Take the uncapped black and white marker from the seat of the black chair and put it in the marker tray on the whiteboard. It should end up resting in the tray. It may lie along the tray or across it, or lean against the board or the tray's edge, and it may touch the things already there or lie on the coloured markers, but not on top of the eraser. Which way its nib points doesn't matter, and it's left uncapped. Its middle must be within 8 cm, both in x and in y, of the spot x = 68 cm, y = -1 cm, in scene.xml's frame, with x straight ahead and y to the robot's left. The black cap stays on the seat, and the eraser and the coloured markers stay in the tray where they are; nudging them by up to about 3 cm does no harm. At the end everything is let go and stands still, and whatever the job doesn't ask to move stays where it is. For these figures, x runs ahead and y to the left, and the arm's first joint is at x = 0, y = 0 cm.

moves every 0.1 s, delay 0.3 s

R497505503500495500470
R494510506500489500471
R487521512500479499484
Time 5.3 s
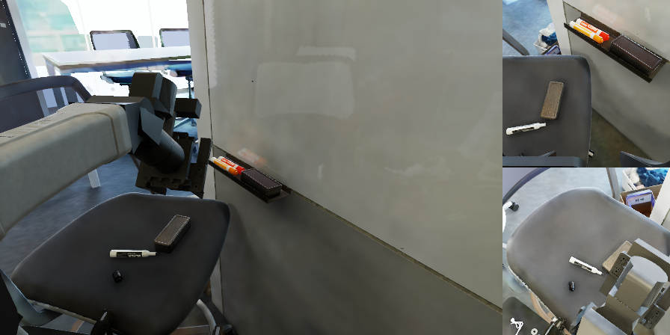C527 R472582380511567574599501483074

R481533515498470500505
R477547518496462500500
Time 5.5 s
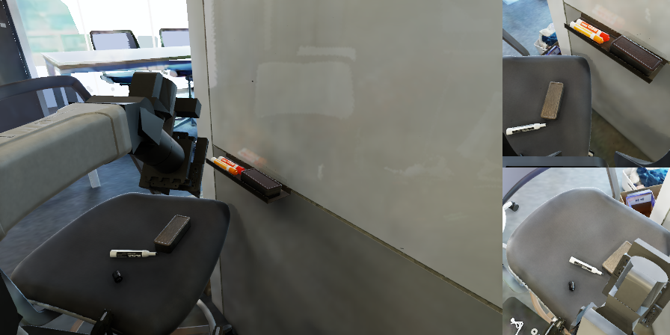C527 R471582381510566575599501486039

R474554520495457499500
R471554521497453499500
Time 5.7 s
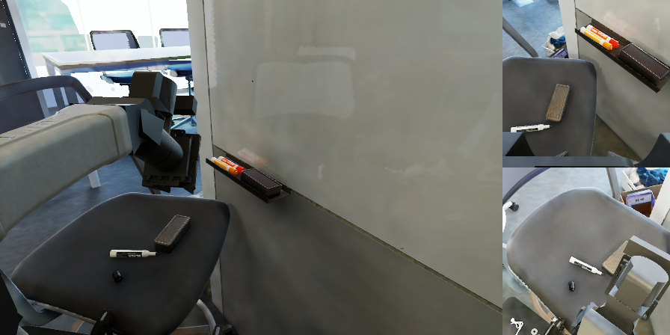C527 R469583383501564577600500498045

R469551520498451500500
R470548519500451500500
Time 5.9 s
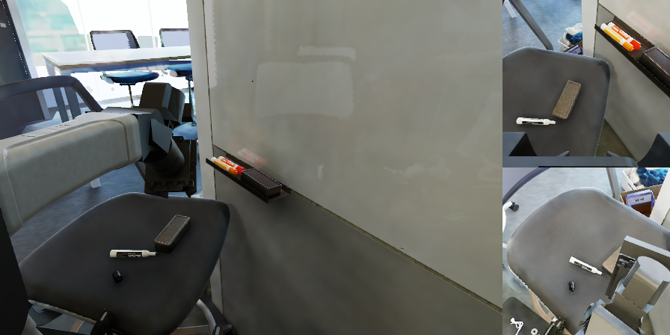C527 R466590387487566574599501516043

R470545519501451501500
R471539520502451501500
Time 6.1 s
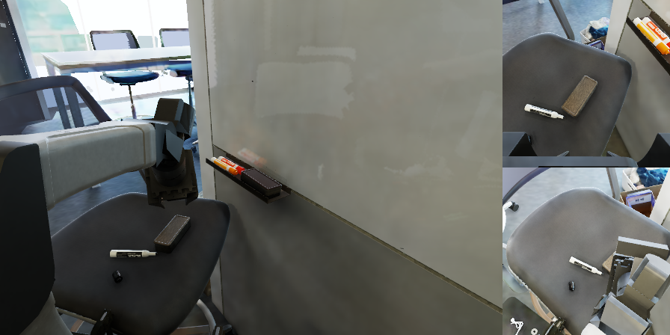C527 R462598390471568568592501538043

R470538517502451501500
R469541513500451501500
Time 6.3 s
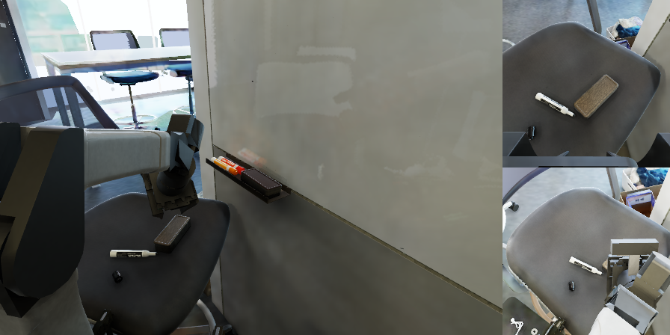C527 R458606393456569558581502558043

R468545507498450502500
R468544502496453502500
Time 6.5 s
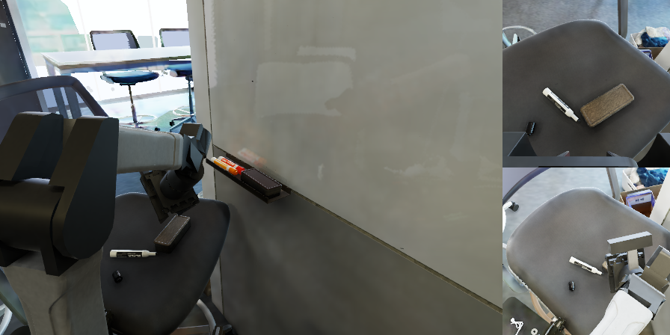C527 R456610399445568549566500575043

R470541496495457502500
R475533490495465502500
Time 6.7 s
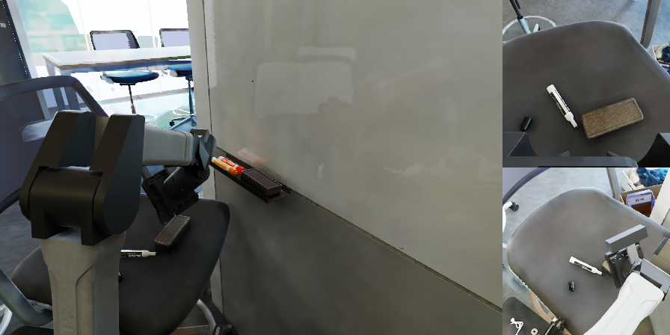C527 R453616404436568535547498588043

R480526487494471503500
R485520484494479503500
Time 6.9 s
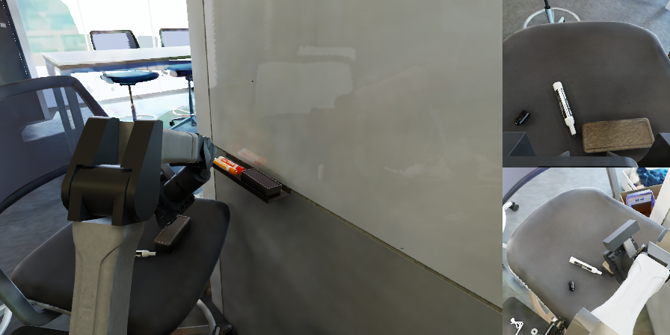C527 R449622408430569521526498596043

R489517484493485503500
R491514483493491503500
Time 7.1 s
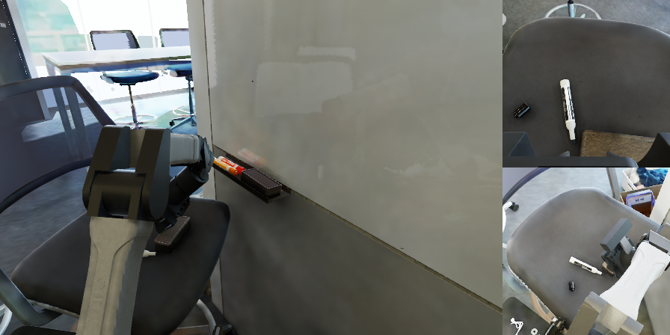C527 R446626409428569510511497599043

R493512485493495503500
R494511488494497503500
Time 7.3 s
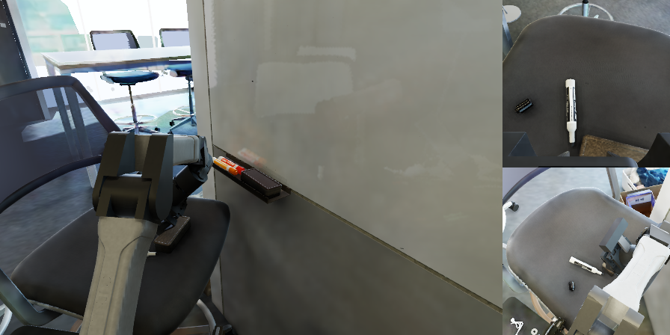C527 R445627409428569505503496600043

R494511489494498503500
R494511490494498502500
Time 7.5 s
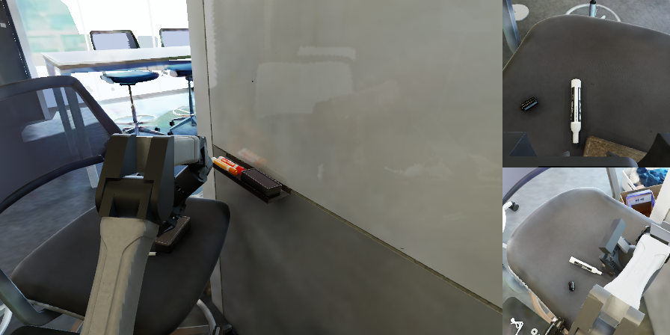C527 R445627408427569502500497600043

R494512491494499502500
R495511492494499502500
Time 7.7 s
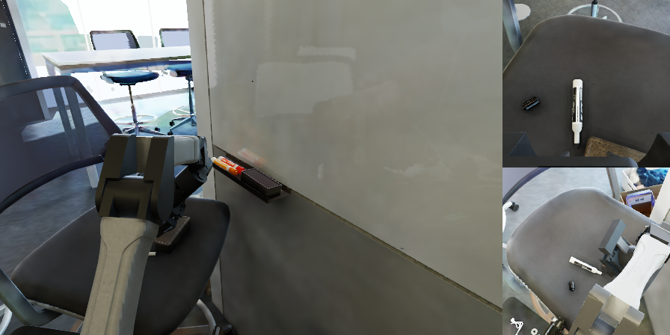C527 R445627407427569501499497600043

R496508494496499502500
R498503497
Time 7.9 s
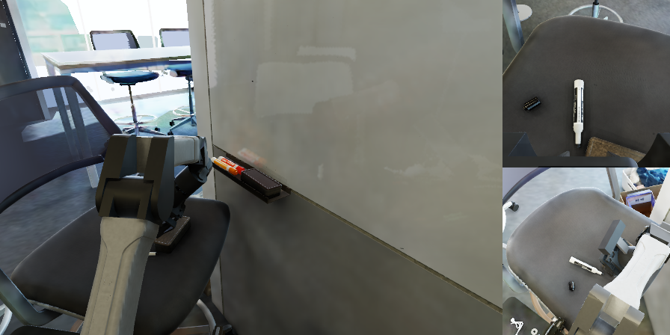C527 R445628407427568500499499600043

hold
R500498501
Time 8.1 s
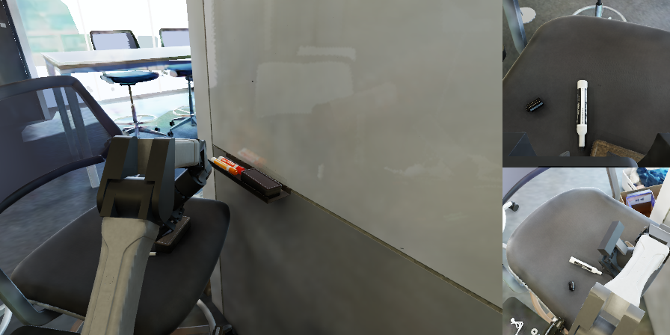C527 R444630405426567497498502600043

R501498502
R501499502
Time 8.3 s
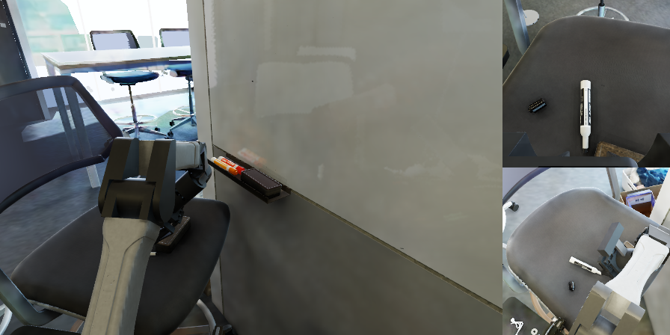C527 R443630405426567496498503600043

R501499502
hold
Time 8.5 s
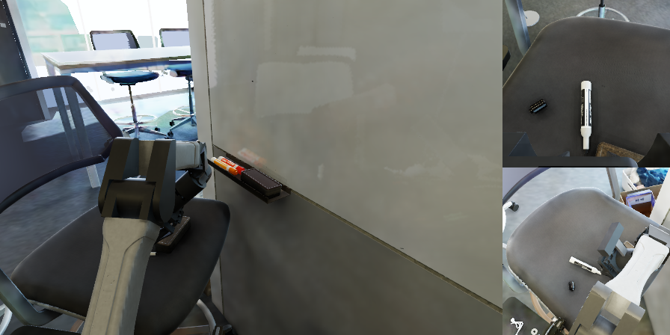C527 R443630405425567496498503600043

hold
R493504507503502499500
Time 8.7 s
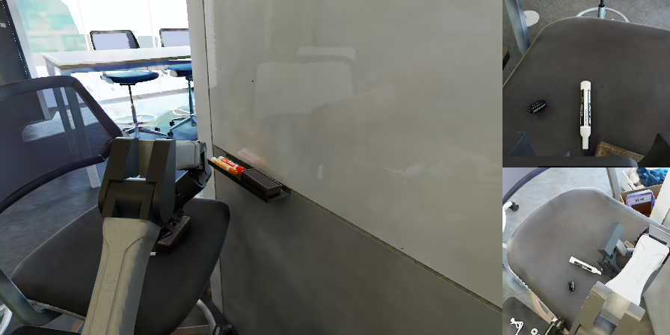C527 R443630405425567496498503600043

R486509514505504498500
R474516512504504497500
R465518508504503497500
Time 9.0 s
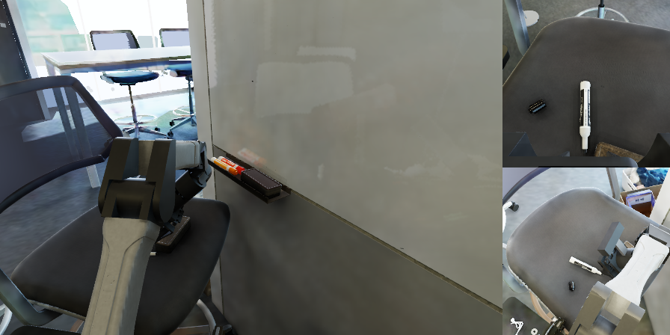C527 R443630405425567497498503600043

R467516503503502497500
R474513501503501497500
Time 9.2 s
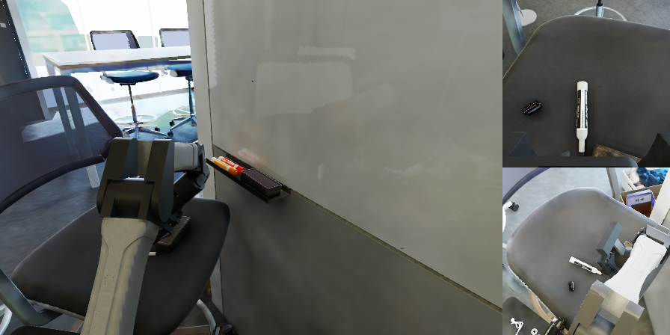C527 R440634406426567498499502600043

R486506503504502498500
R494504502504501498500
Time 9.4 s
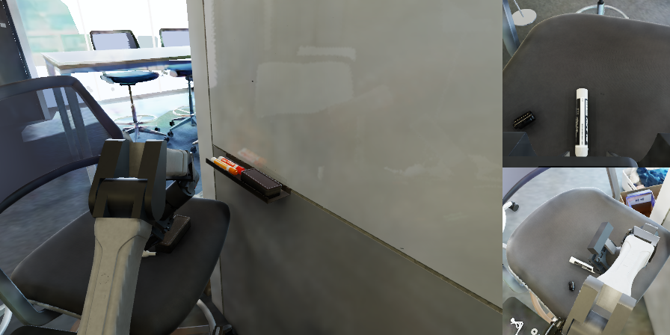C527 R432639405426567495498504600043

R500502501503502498500
R501500500502501498500
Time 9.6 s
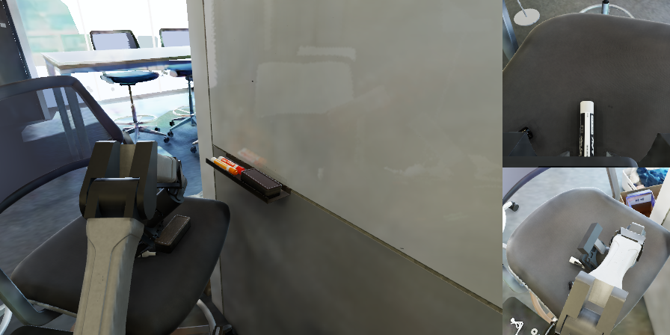C527 R428642404426567494496504600043

R502497500501502498500
R503497499501502497500
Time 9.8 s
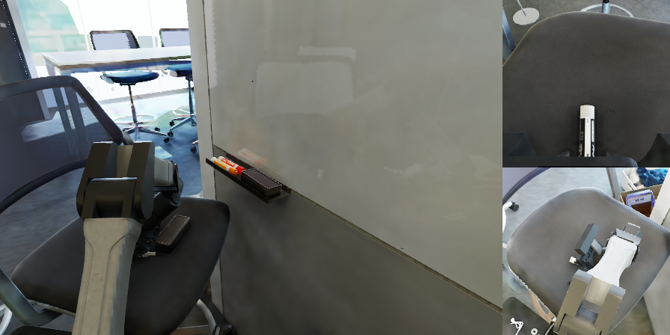C527 R427644404426567495496504600043

R503497499501502498493
R503497499501501498493
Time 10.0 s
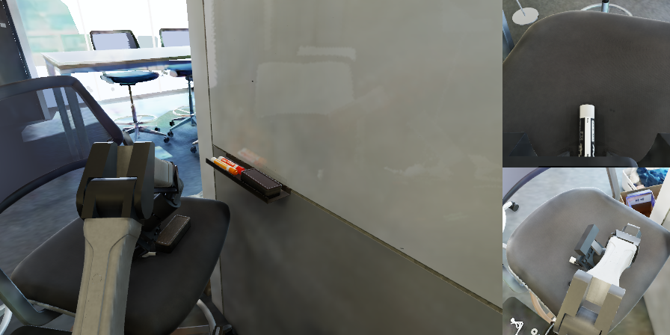C527 R427644404426567495497504600043

R503498499501501497487
R504498499501501497487
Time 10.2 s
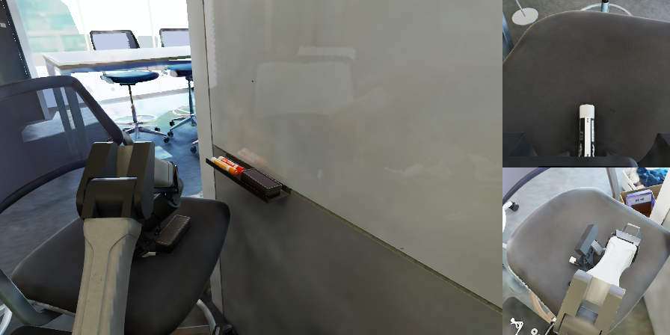C527 R427644404426567495497504600041

R504498497501501497487
R504498500502500497490
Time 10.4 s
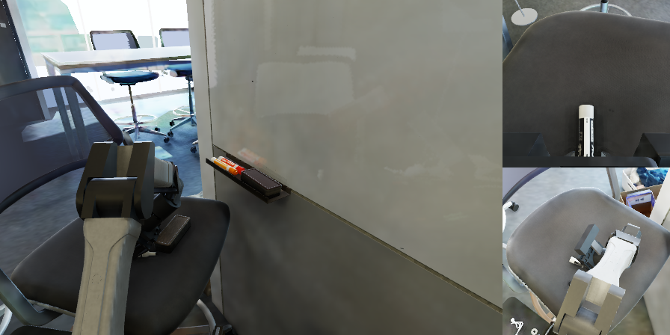C527 R427644404426567496497503600033

R503498500501500497490
R503498500501500498491
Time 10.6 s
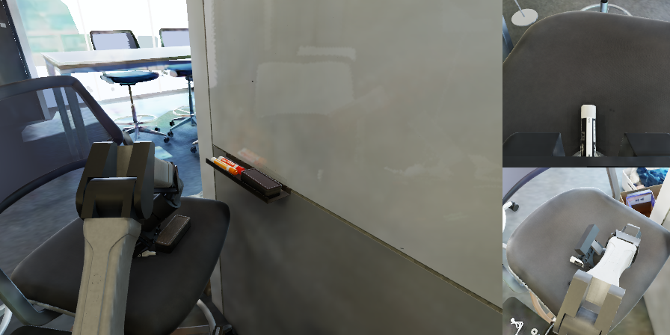C527 R427644404426567496498504600018

R503498501501500498491
R502498501500501499495
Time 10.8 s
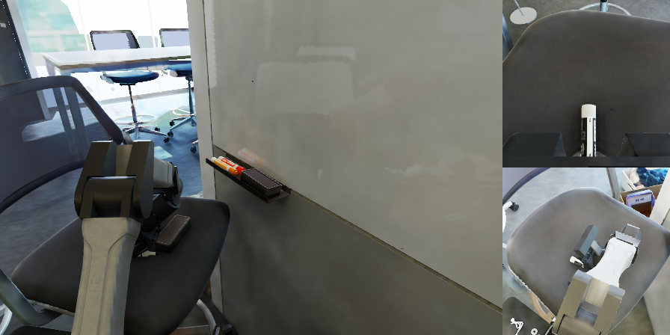C527 R427644403427568496498503600014

R501498501500501500495
R500498501500500501495
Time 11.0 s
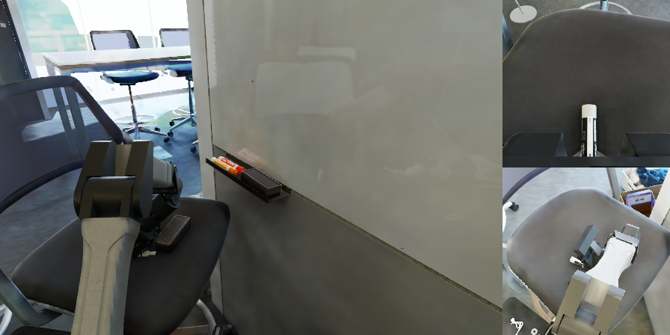C527 R428644403428569496498503600014

R500498501
R499498501
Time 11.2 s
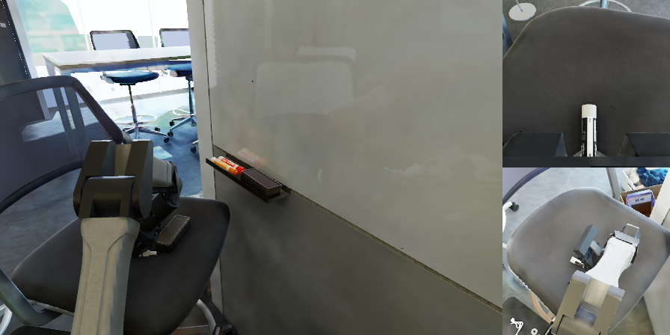C527 R428644403428569496498503600014

R499498500
R499498500
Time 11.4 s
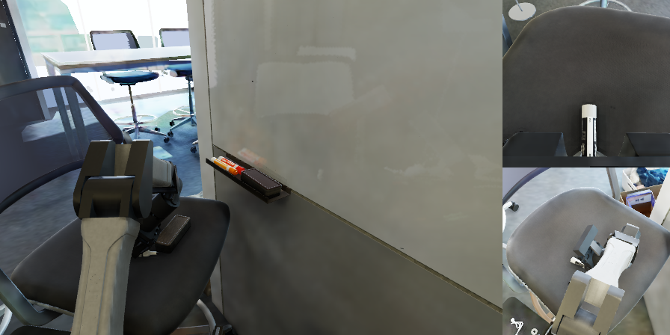C527 R428644403428570496498503600014

R499498500
R498498500
R498498500
R498498501
R499498501
R499498502
R499499502
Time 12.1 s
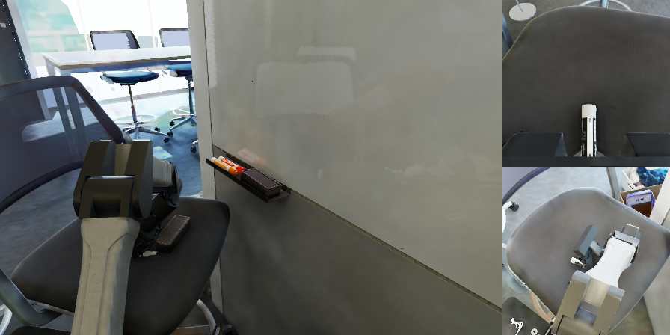C527 R428644403428569496498504600014

R498499502
hold
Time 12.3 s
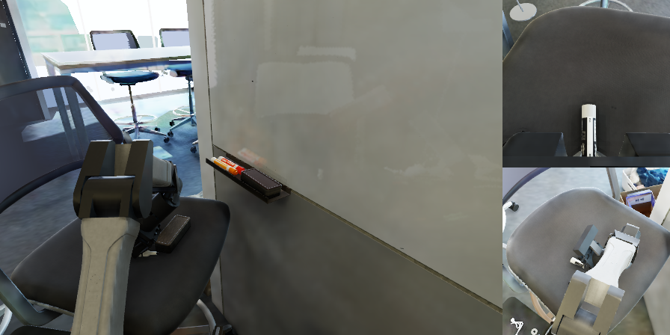C527 R428643403428569496498504600014

hold
hold
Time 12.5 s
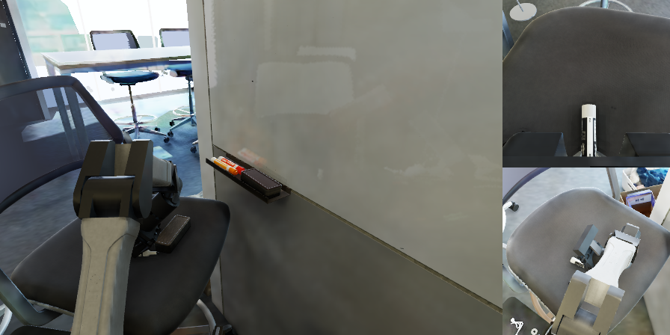C527 R428643403428569496498503600014

hold
hold
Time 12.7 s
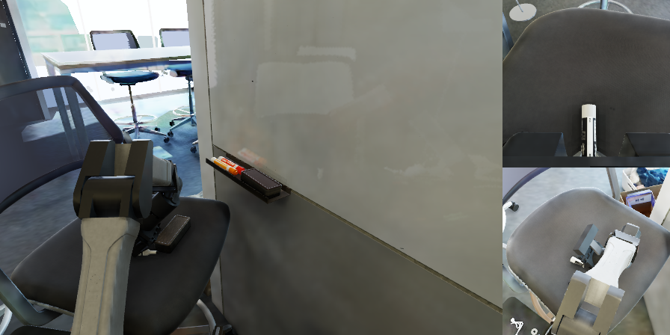C527 R428643404428569496498503600014

R499490499
R497480498
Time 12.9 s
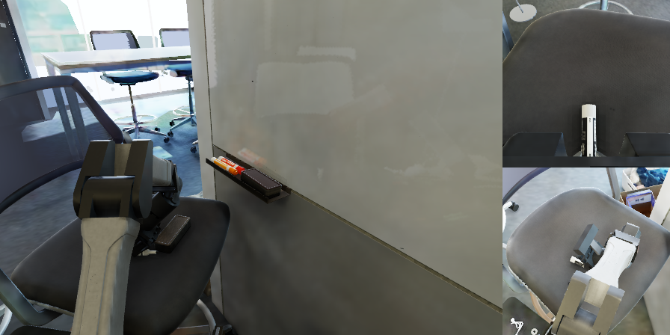C527 R428643404428569496498503600014

R498457499503503496490
R499437501506505493490
R506420508512509487490
R513416514516512482490
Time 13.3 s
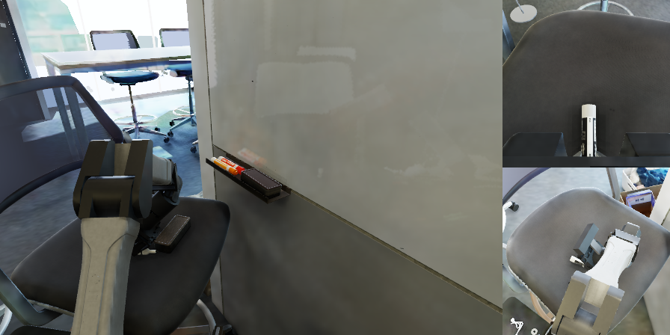C527 R428640403428569496498503600014

R527424522518517477490
R538434527519520473490
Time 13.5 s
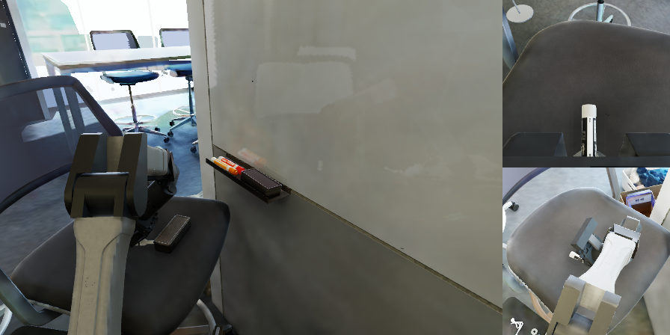C527 R427627405430571503500496600014

R550447534519523470490
R557455538520525468490
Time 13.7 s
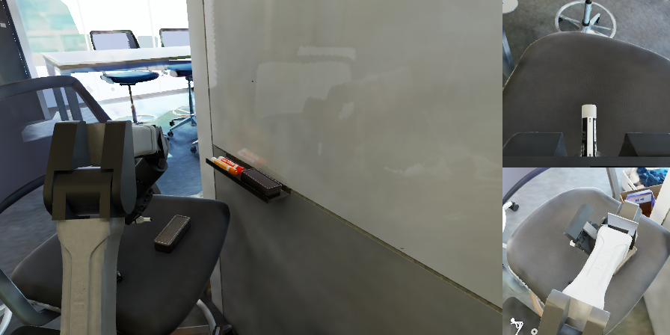C527 R428612409436575516504483598014

R564462543522526468490
R568464547524526468490
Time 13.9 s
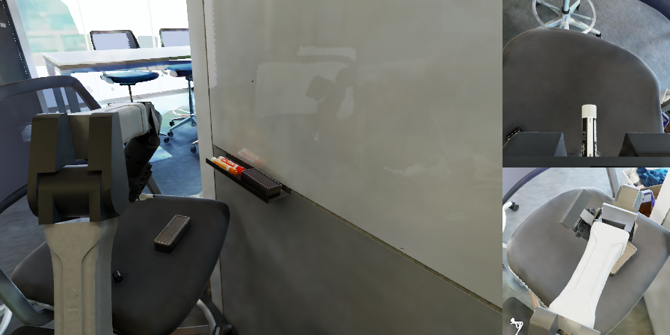C527 R434601414448580530510470595014

R572467553527525468490
R576468559528524469490
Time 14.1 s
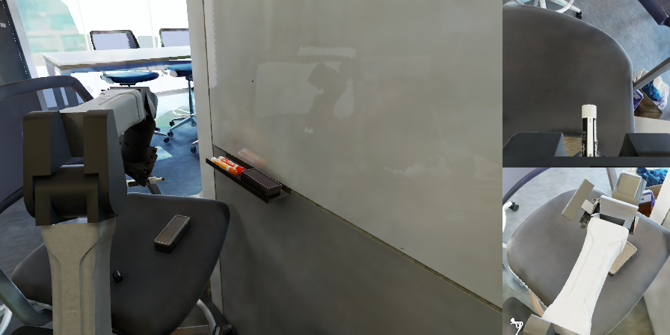C527 R441595420463582543515459590014

R579478563527523470490
R584488565525523471490
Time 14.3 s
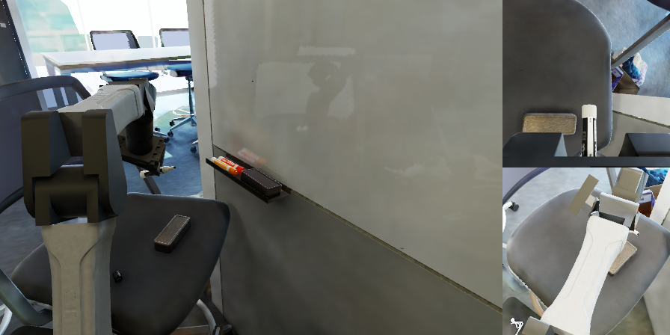C527 R449590427480581556516447583014

R580502561520520475490
R573509556517516479490
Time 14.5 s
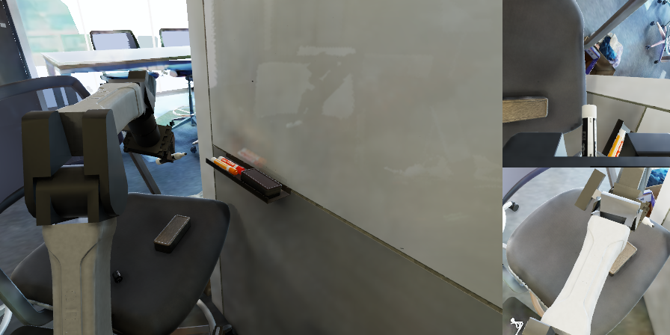C527 R458584435495573569516433572014

R560511547512511485490
R551510540508507490490
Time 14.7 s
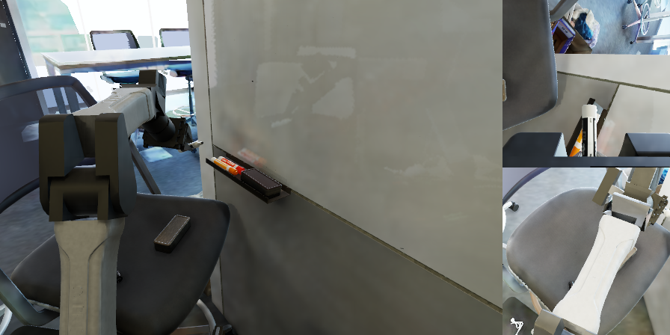C527 R471584445511564576513423563014

R539511531505504494490
R531515524503503496490
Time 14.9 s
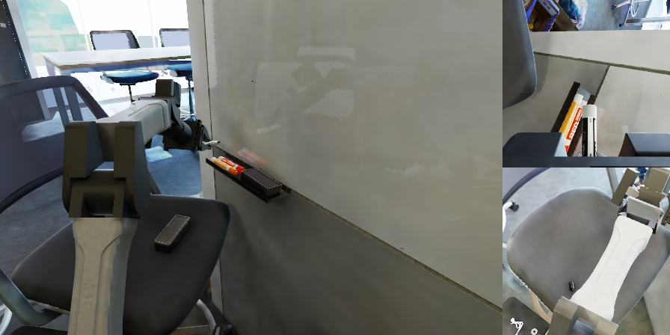C527 R480587452520559578511419558014

R521523516500502497490
R514528513
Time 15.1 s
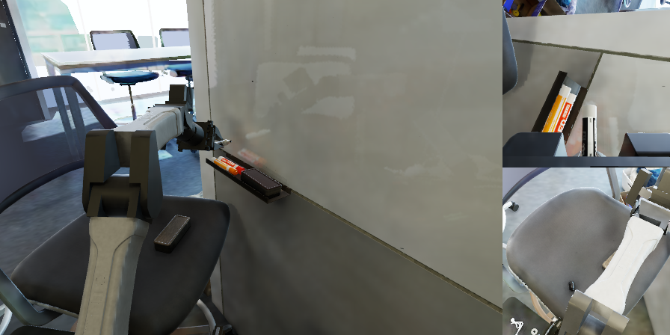C527 R487586458524554581510416554014

R509529509497501499490
R507526507
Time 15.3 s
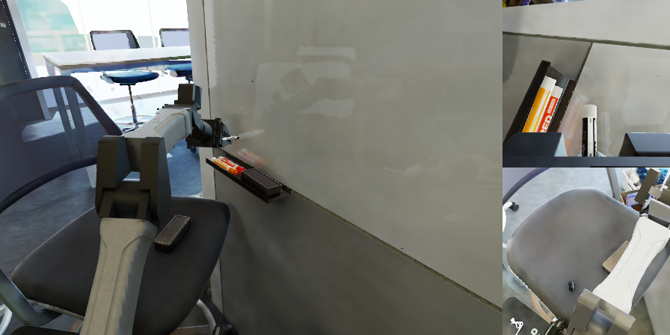C527 R491586460526552581509415552014

R506520505
R507517504
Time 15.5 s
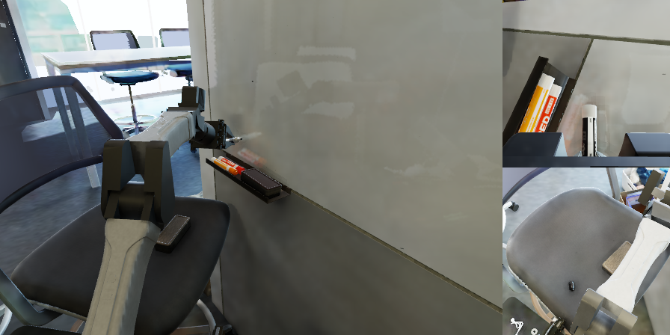C527 R492589461525553581508415553014

R507516504
R507516504
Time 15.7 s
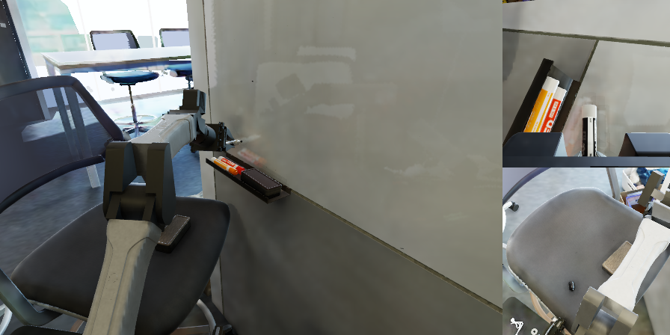C527 R492590462525553581508416553014

R507516504
R507516503
R506516503
R504512501
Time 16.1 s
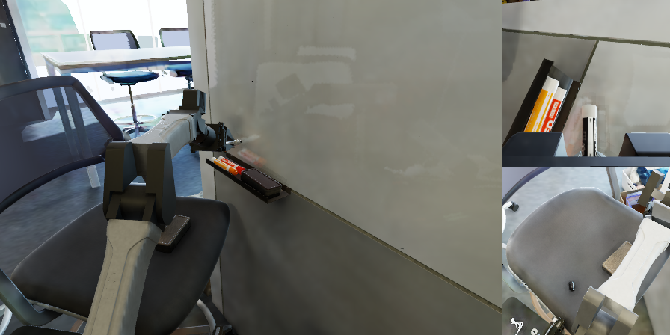C527 R492590462525553581508416553014

R502507500
hold
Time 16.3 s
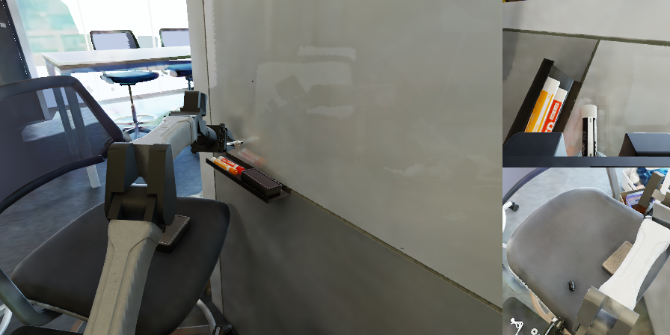C527 R493592463525553581509416553014

hold
hold
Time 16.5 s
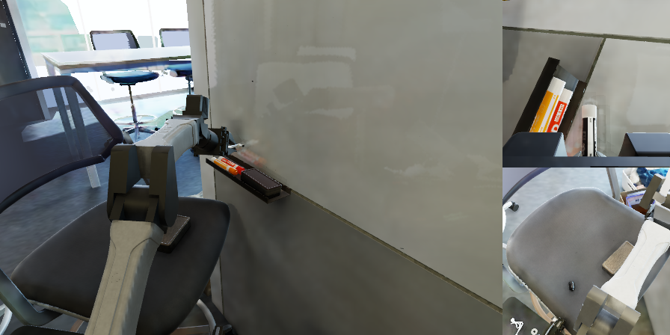C527 R493594463526554580509416554014

R500501499
R500502498
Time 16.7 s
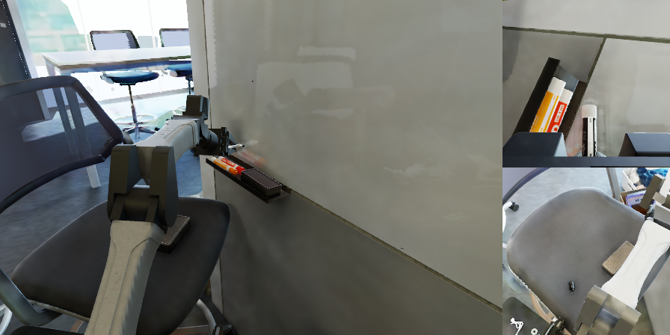C527 R493593463526554580509416553014

R500502498
R500502498
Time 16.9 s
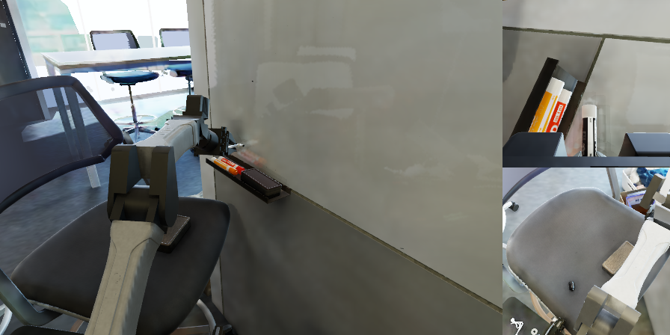C527 R493593463526553580509416553014

hold
R500496500
R500496500
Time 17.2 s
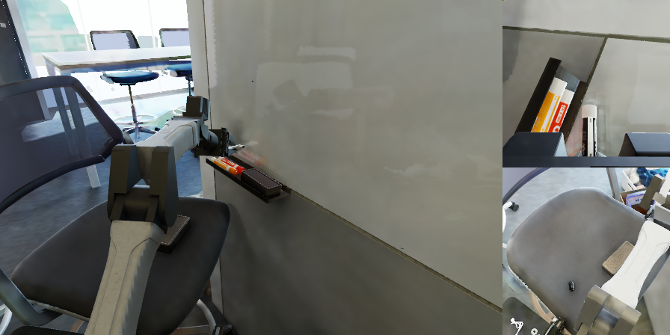C527 R493595463526554580509416554014

R499496500
R499496500
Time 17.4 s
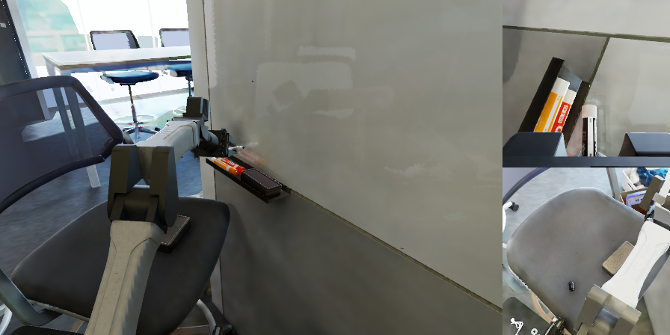C527 R493595463526554580509416554014

R499496500
R500496500
R499496500
R499496500
R500497500
R500498500
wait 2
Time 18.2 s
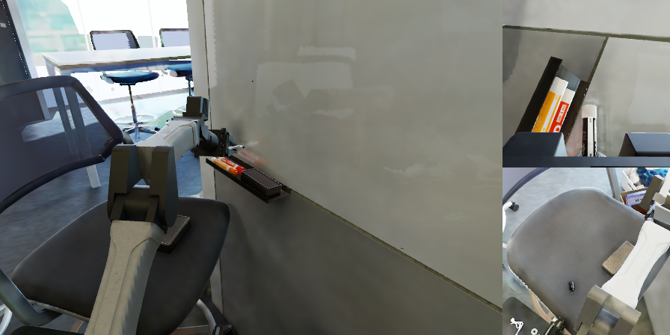C527 R493594463526554580509416554014

R499502499
hold
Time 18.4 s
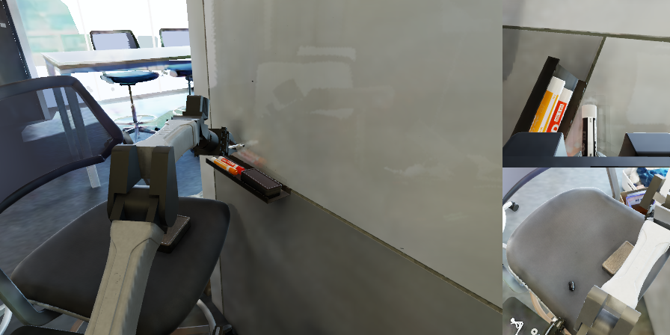C527 R493593463526554580509416553014

R501505499
R501508499499500501490
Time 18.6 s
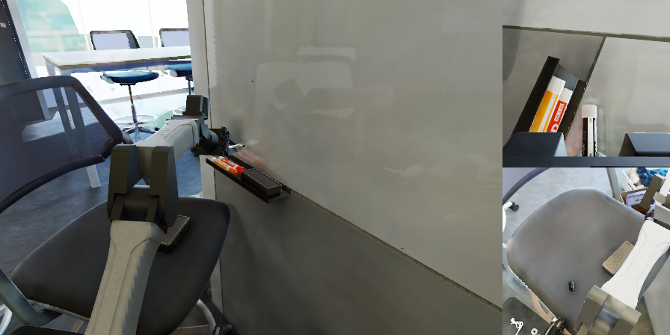C527 R493593463526554580509416554014

R502514499499500502490
R502516499499500503490
R502517499499500503490
R502512500500500504490
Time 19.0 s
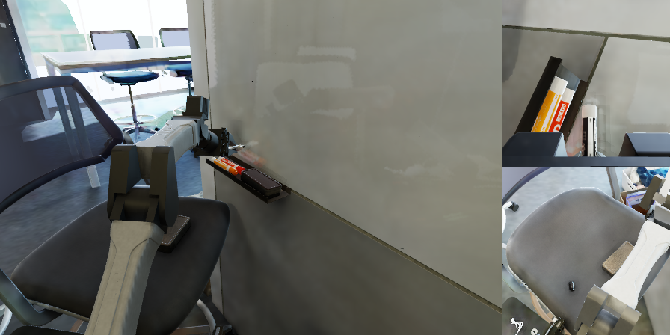C527 R493594463526555580509417554014

R502507502502500503490
R502505502502500503490
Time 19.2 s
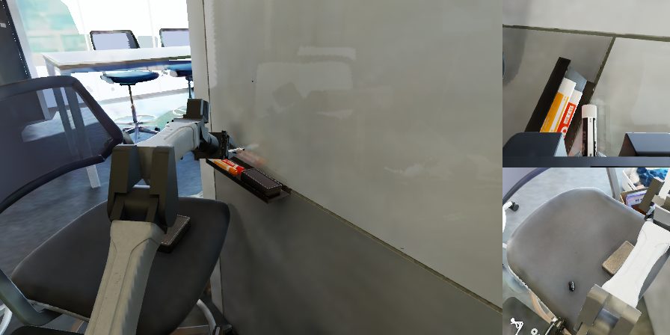C527 R493598462526557578509418557014

R502506502502500503490
R501505502502500503490
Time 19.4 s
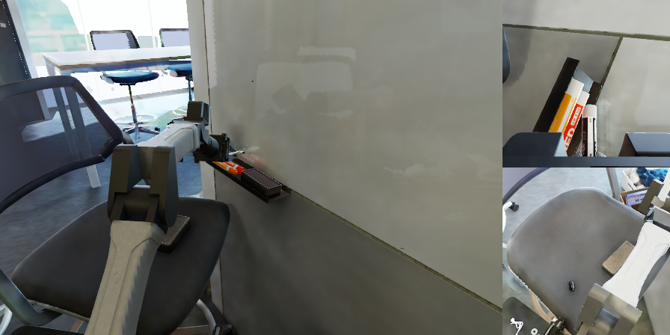C527 R494599462526557578509418557014

R501505502502500503514
R501504502502500503511
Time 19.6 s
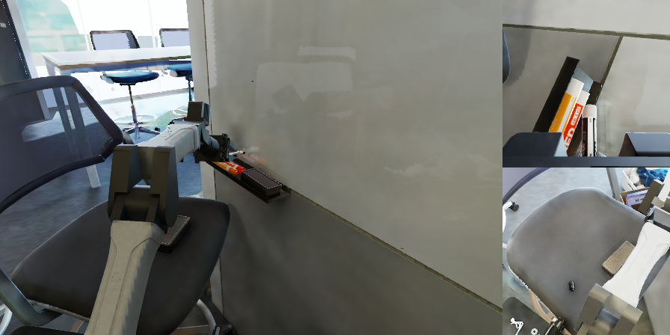C527 R494599462526557578510418557014

R501504501502500503510
R502504501
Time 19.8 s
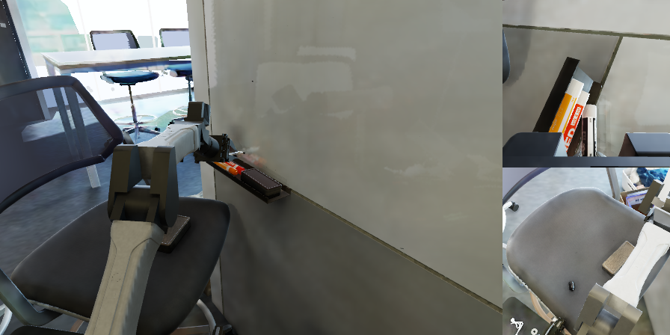C527 R494599462526557578510418557015

hold
R500495501
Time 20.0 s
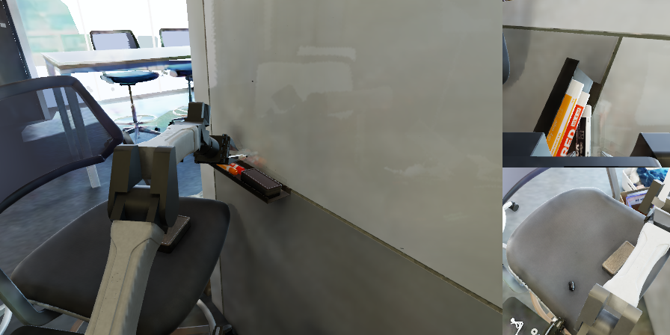C527 R494600462525557578511418556022

R499495501
R499496500
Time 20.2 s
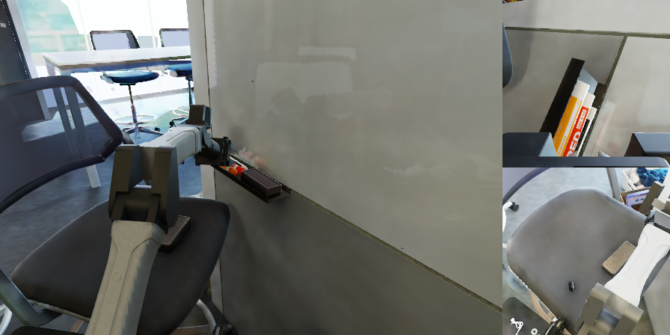C527 R494601462525557578512418556024

R499497500
R499497500
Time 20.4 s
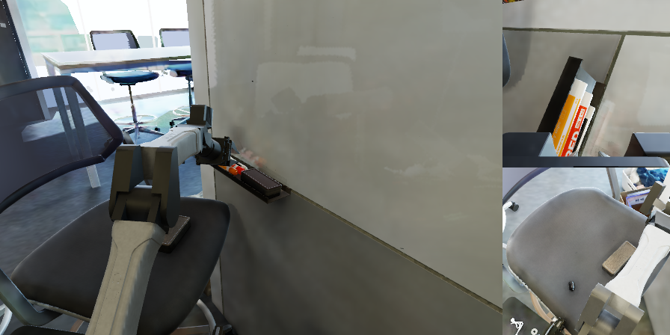C527 R494601462525557579512418556024

R498489496
R497482492
R494468482
R491454473
R490449470
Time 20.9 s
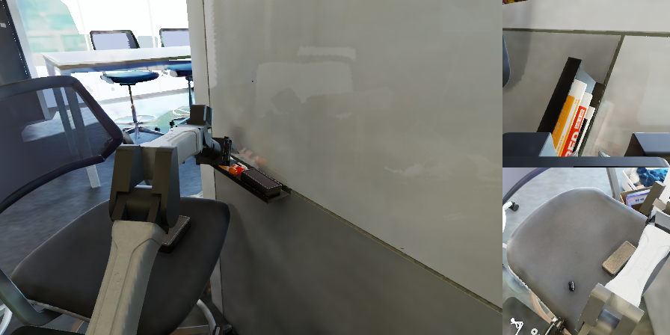C527 R494601462525557579512418556024

R490451471
R491468477499500499521
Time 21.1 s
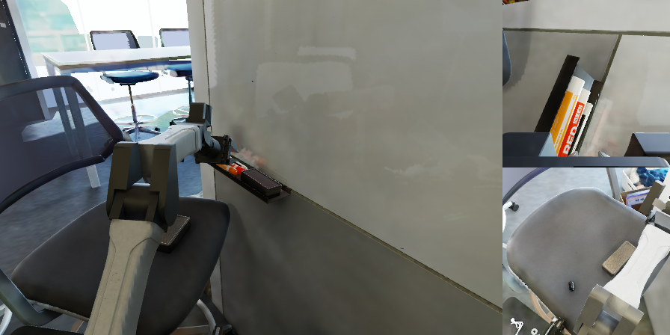C527 R494596459525557578513418556024

R491488481496500500521
R493506487493500500510
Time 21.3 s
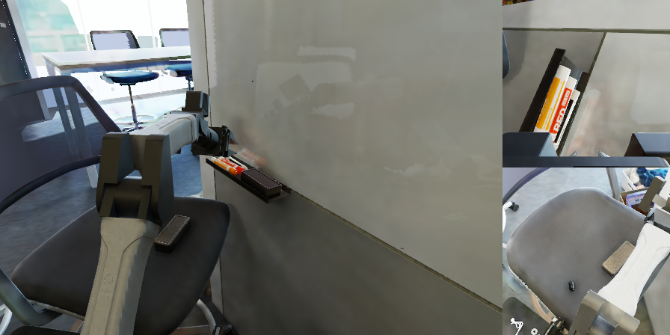C527 R493585455525554581512416552024

R495514491492500500500
R496514492493500500500
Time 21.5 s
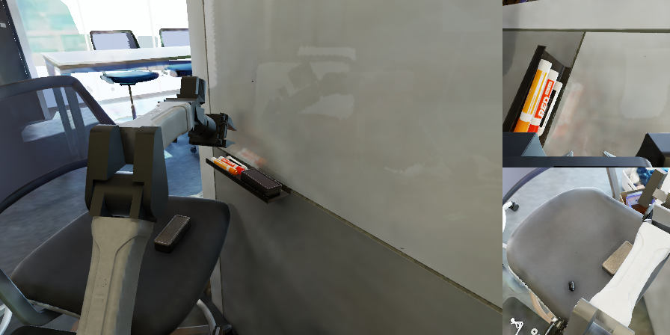C527 R493578453525551582512414550047

R496511494495500499500
R496509495495500499500
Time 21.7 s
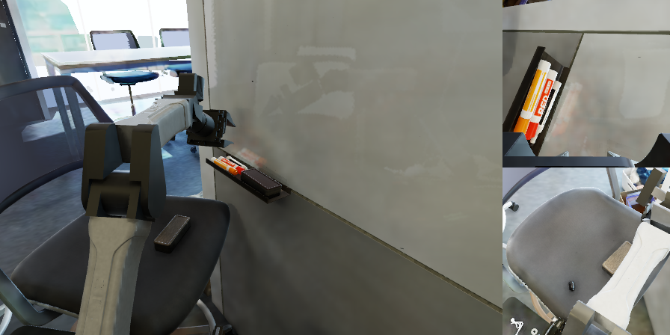C527 R492579452524553581512415551045

R496506495496500499500
R497501497
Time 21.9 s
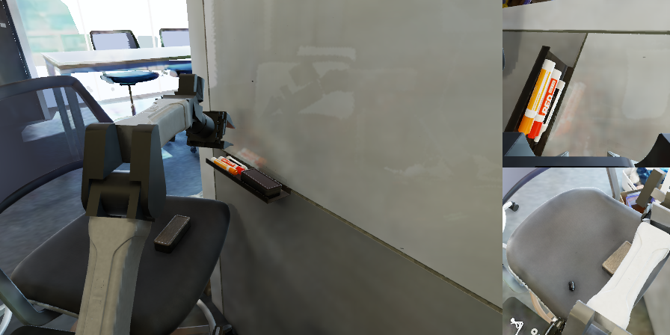C527 R492580452524554581512416553045

R498500498
R500498498
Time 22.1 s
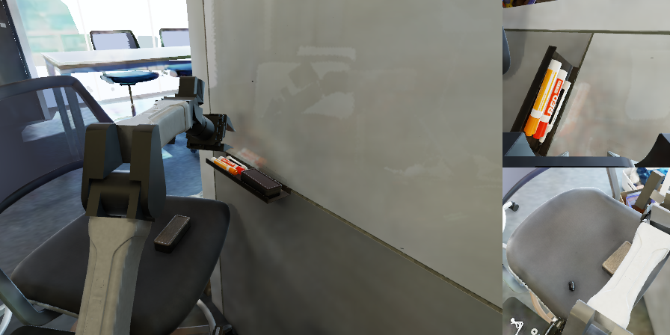C527 R492582451524556579513417555045

R501498499
R501497499
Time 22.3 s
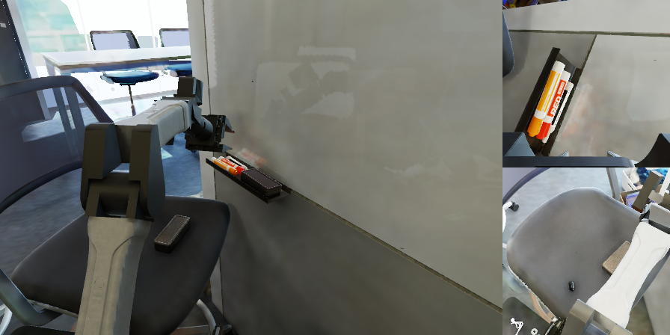C527 R491582451524557579512418555045

R501497500
R501497500
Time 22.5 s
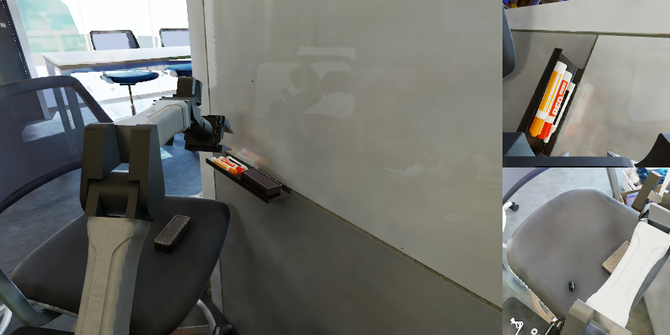C527 R491583450524557578512418556045

R500497500
R500497500
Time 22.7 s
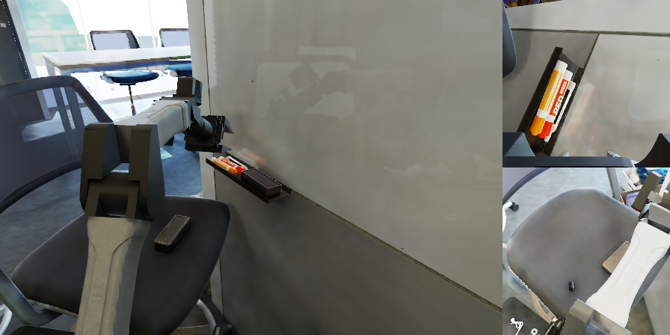C527 R491583450525557578512418556045

R500497500
R500497500
R500498500
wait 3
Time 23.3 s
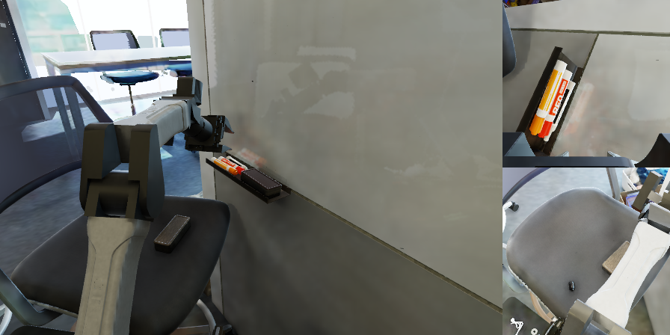C527 R491582450525557578512418556045

hold
hold
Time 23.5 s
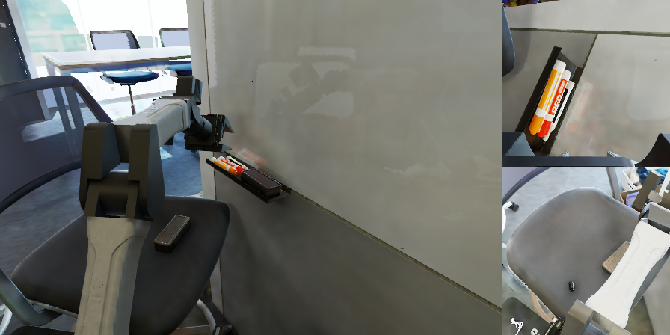C527 R491582450525557579512418556045

hold
hold
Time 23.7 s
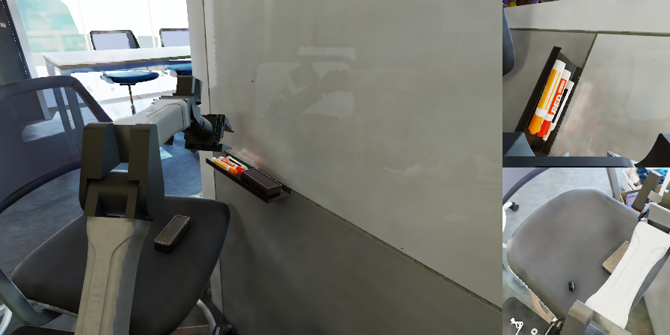C527 R491582450525557579512418556045

hold
hold
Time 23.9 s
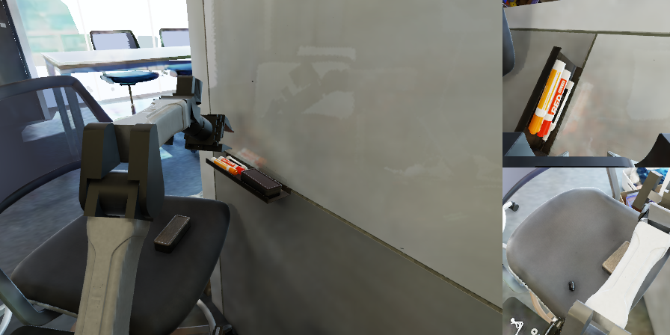C527 R491582450525557579512418556045

hold
hold
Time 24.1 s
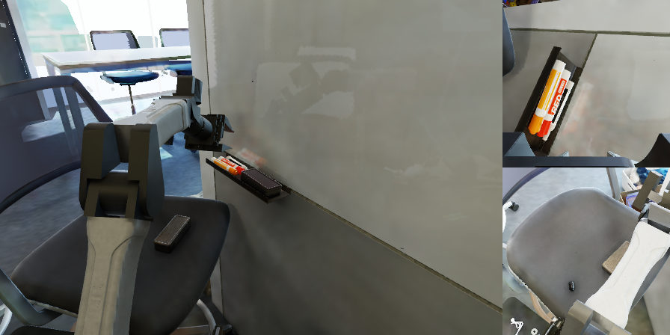C527 R491582450525557579512418556045

hold
hold
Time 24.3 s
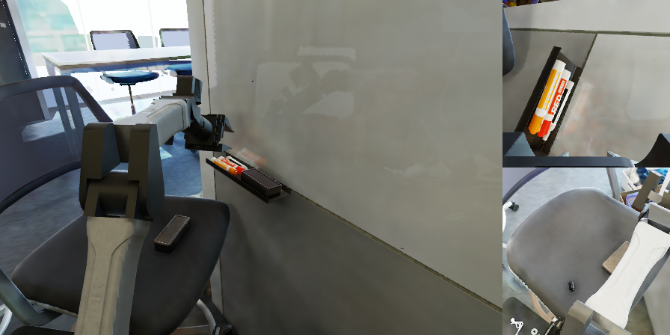C527 R491582450525557579512418556045

hold
hold
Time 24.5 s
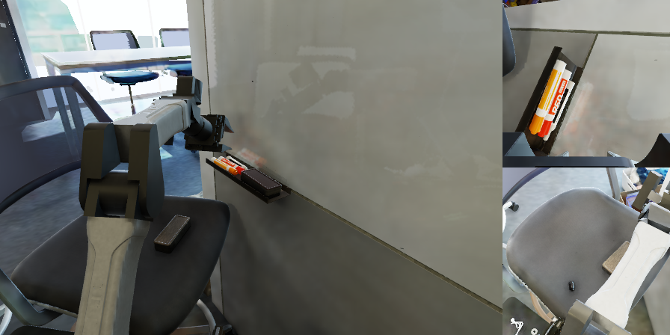C527 R491582450525557578512418556045

done
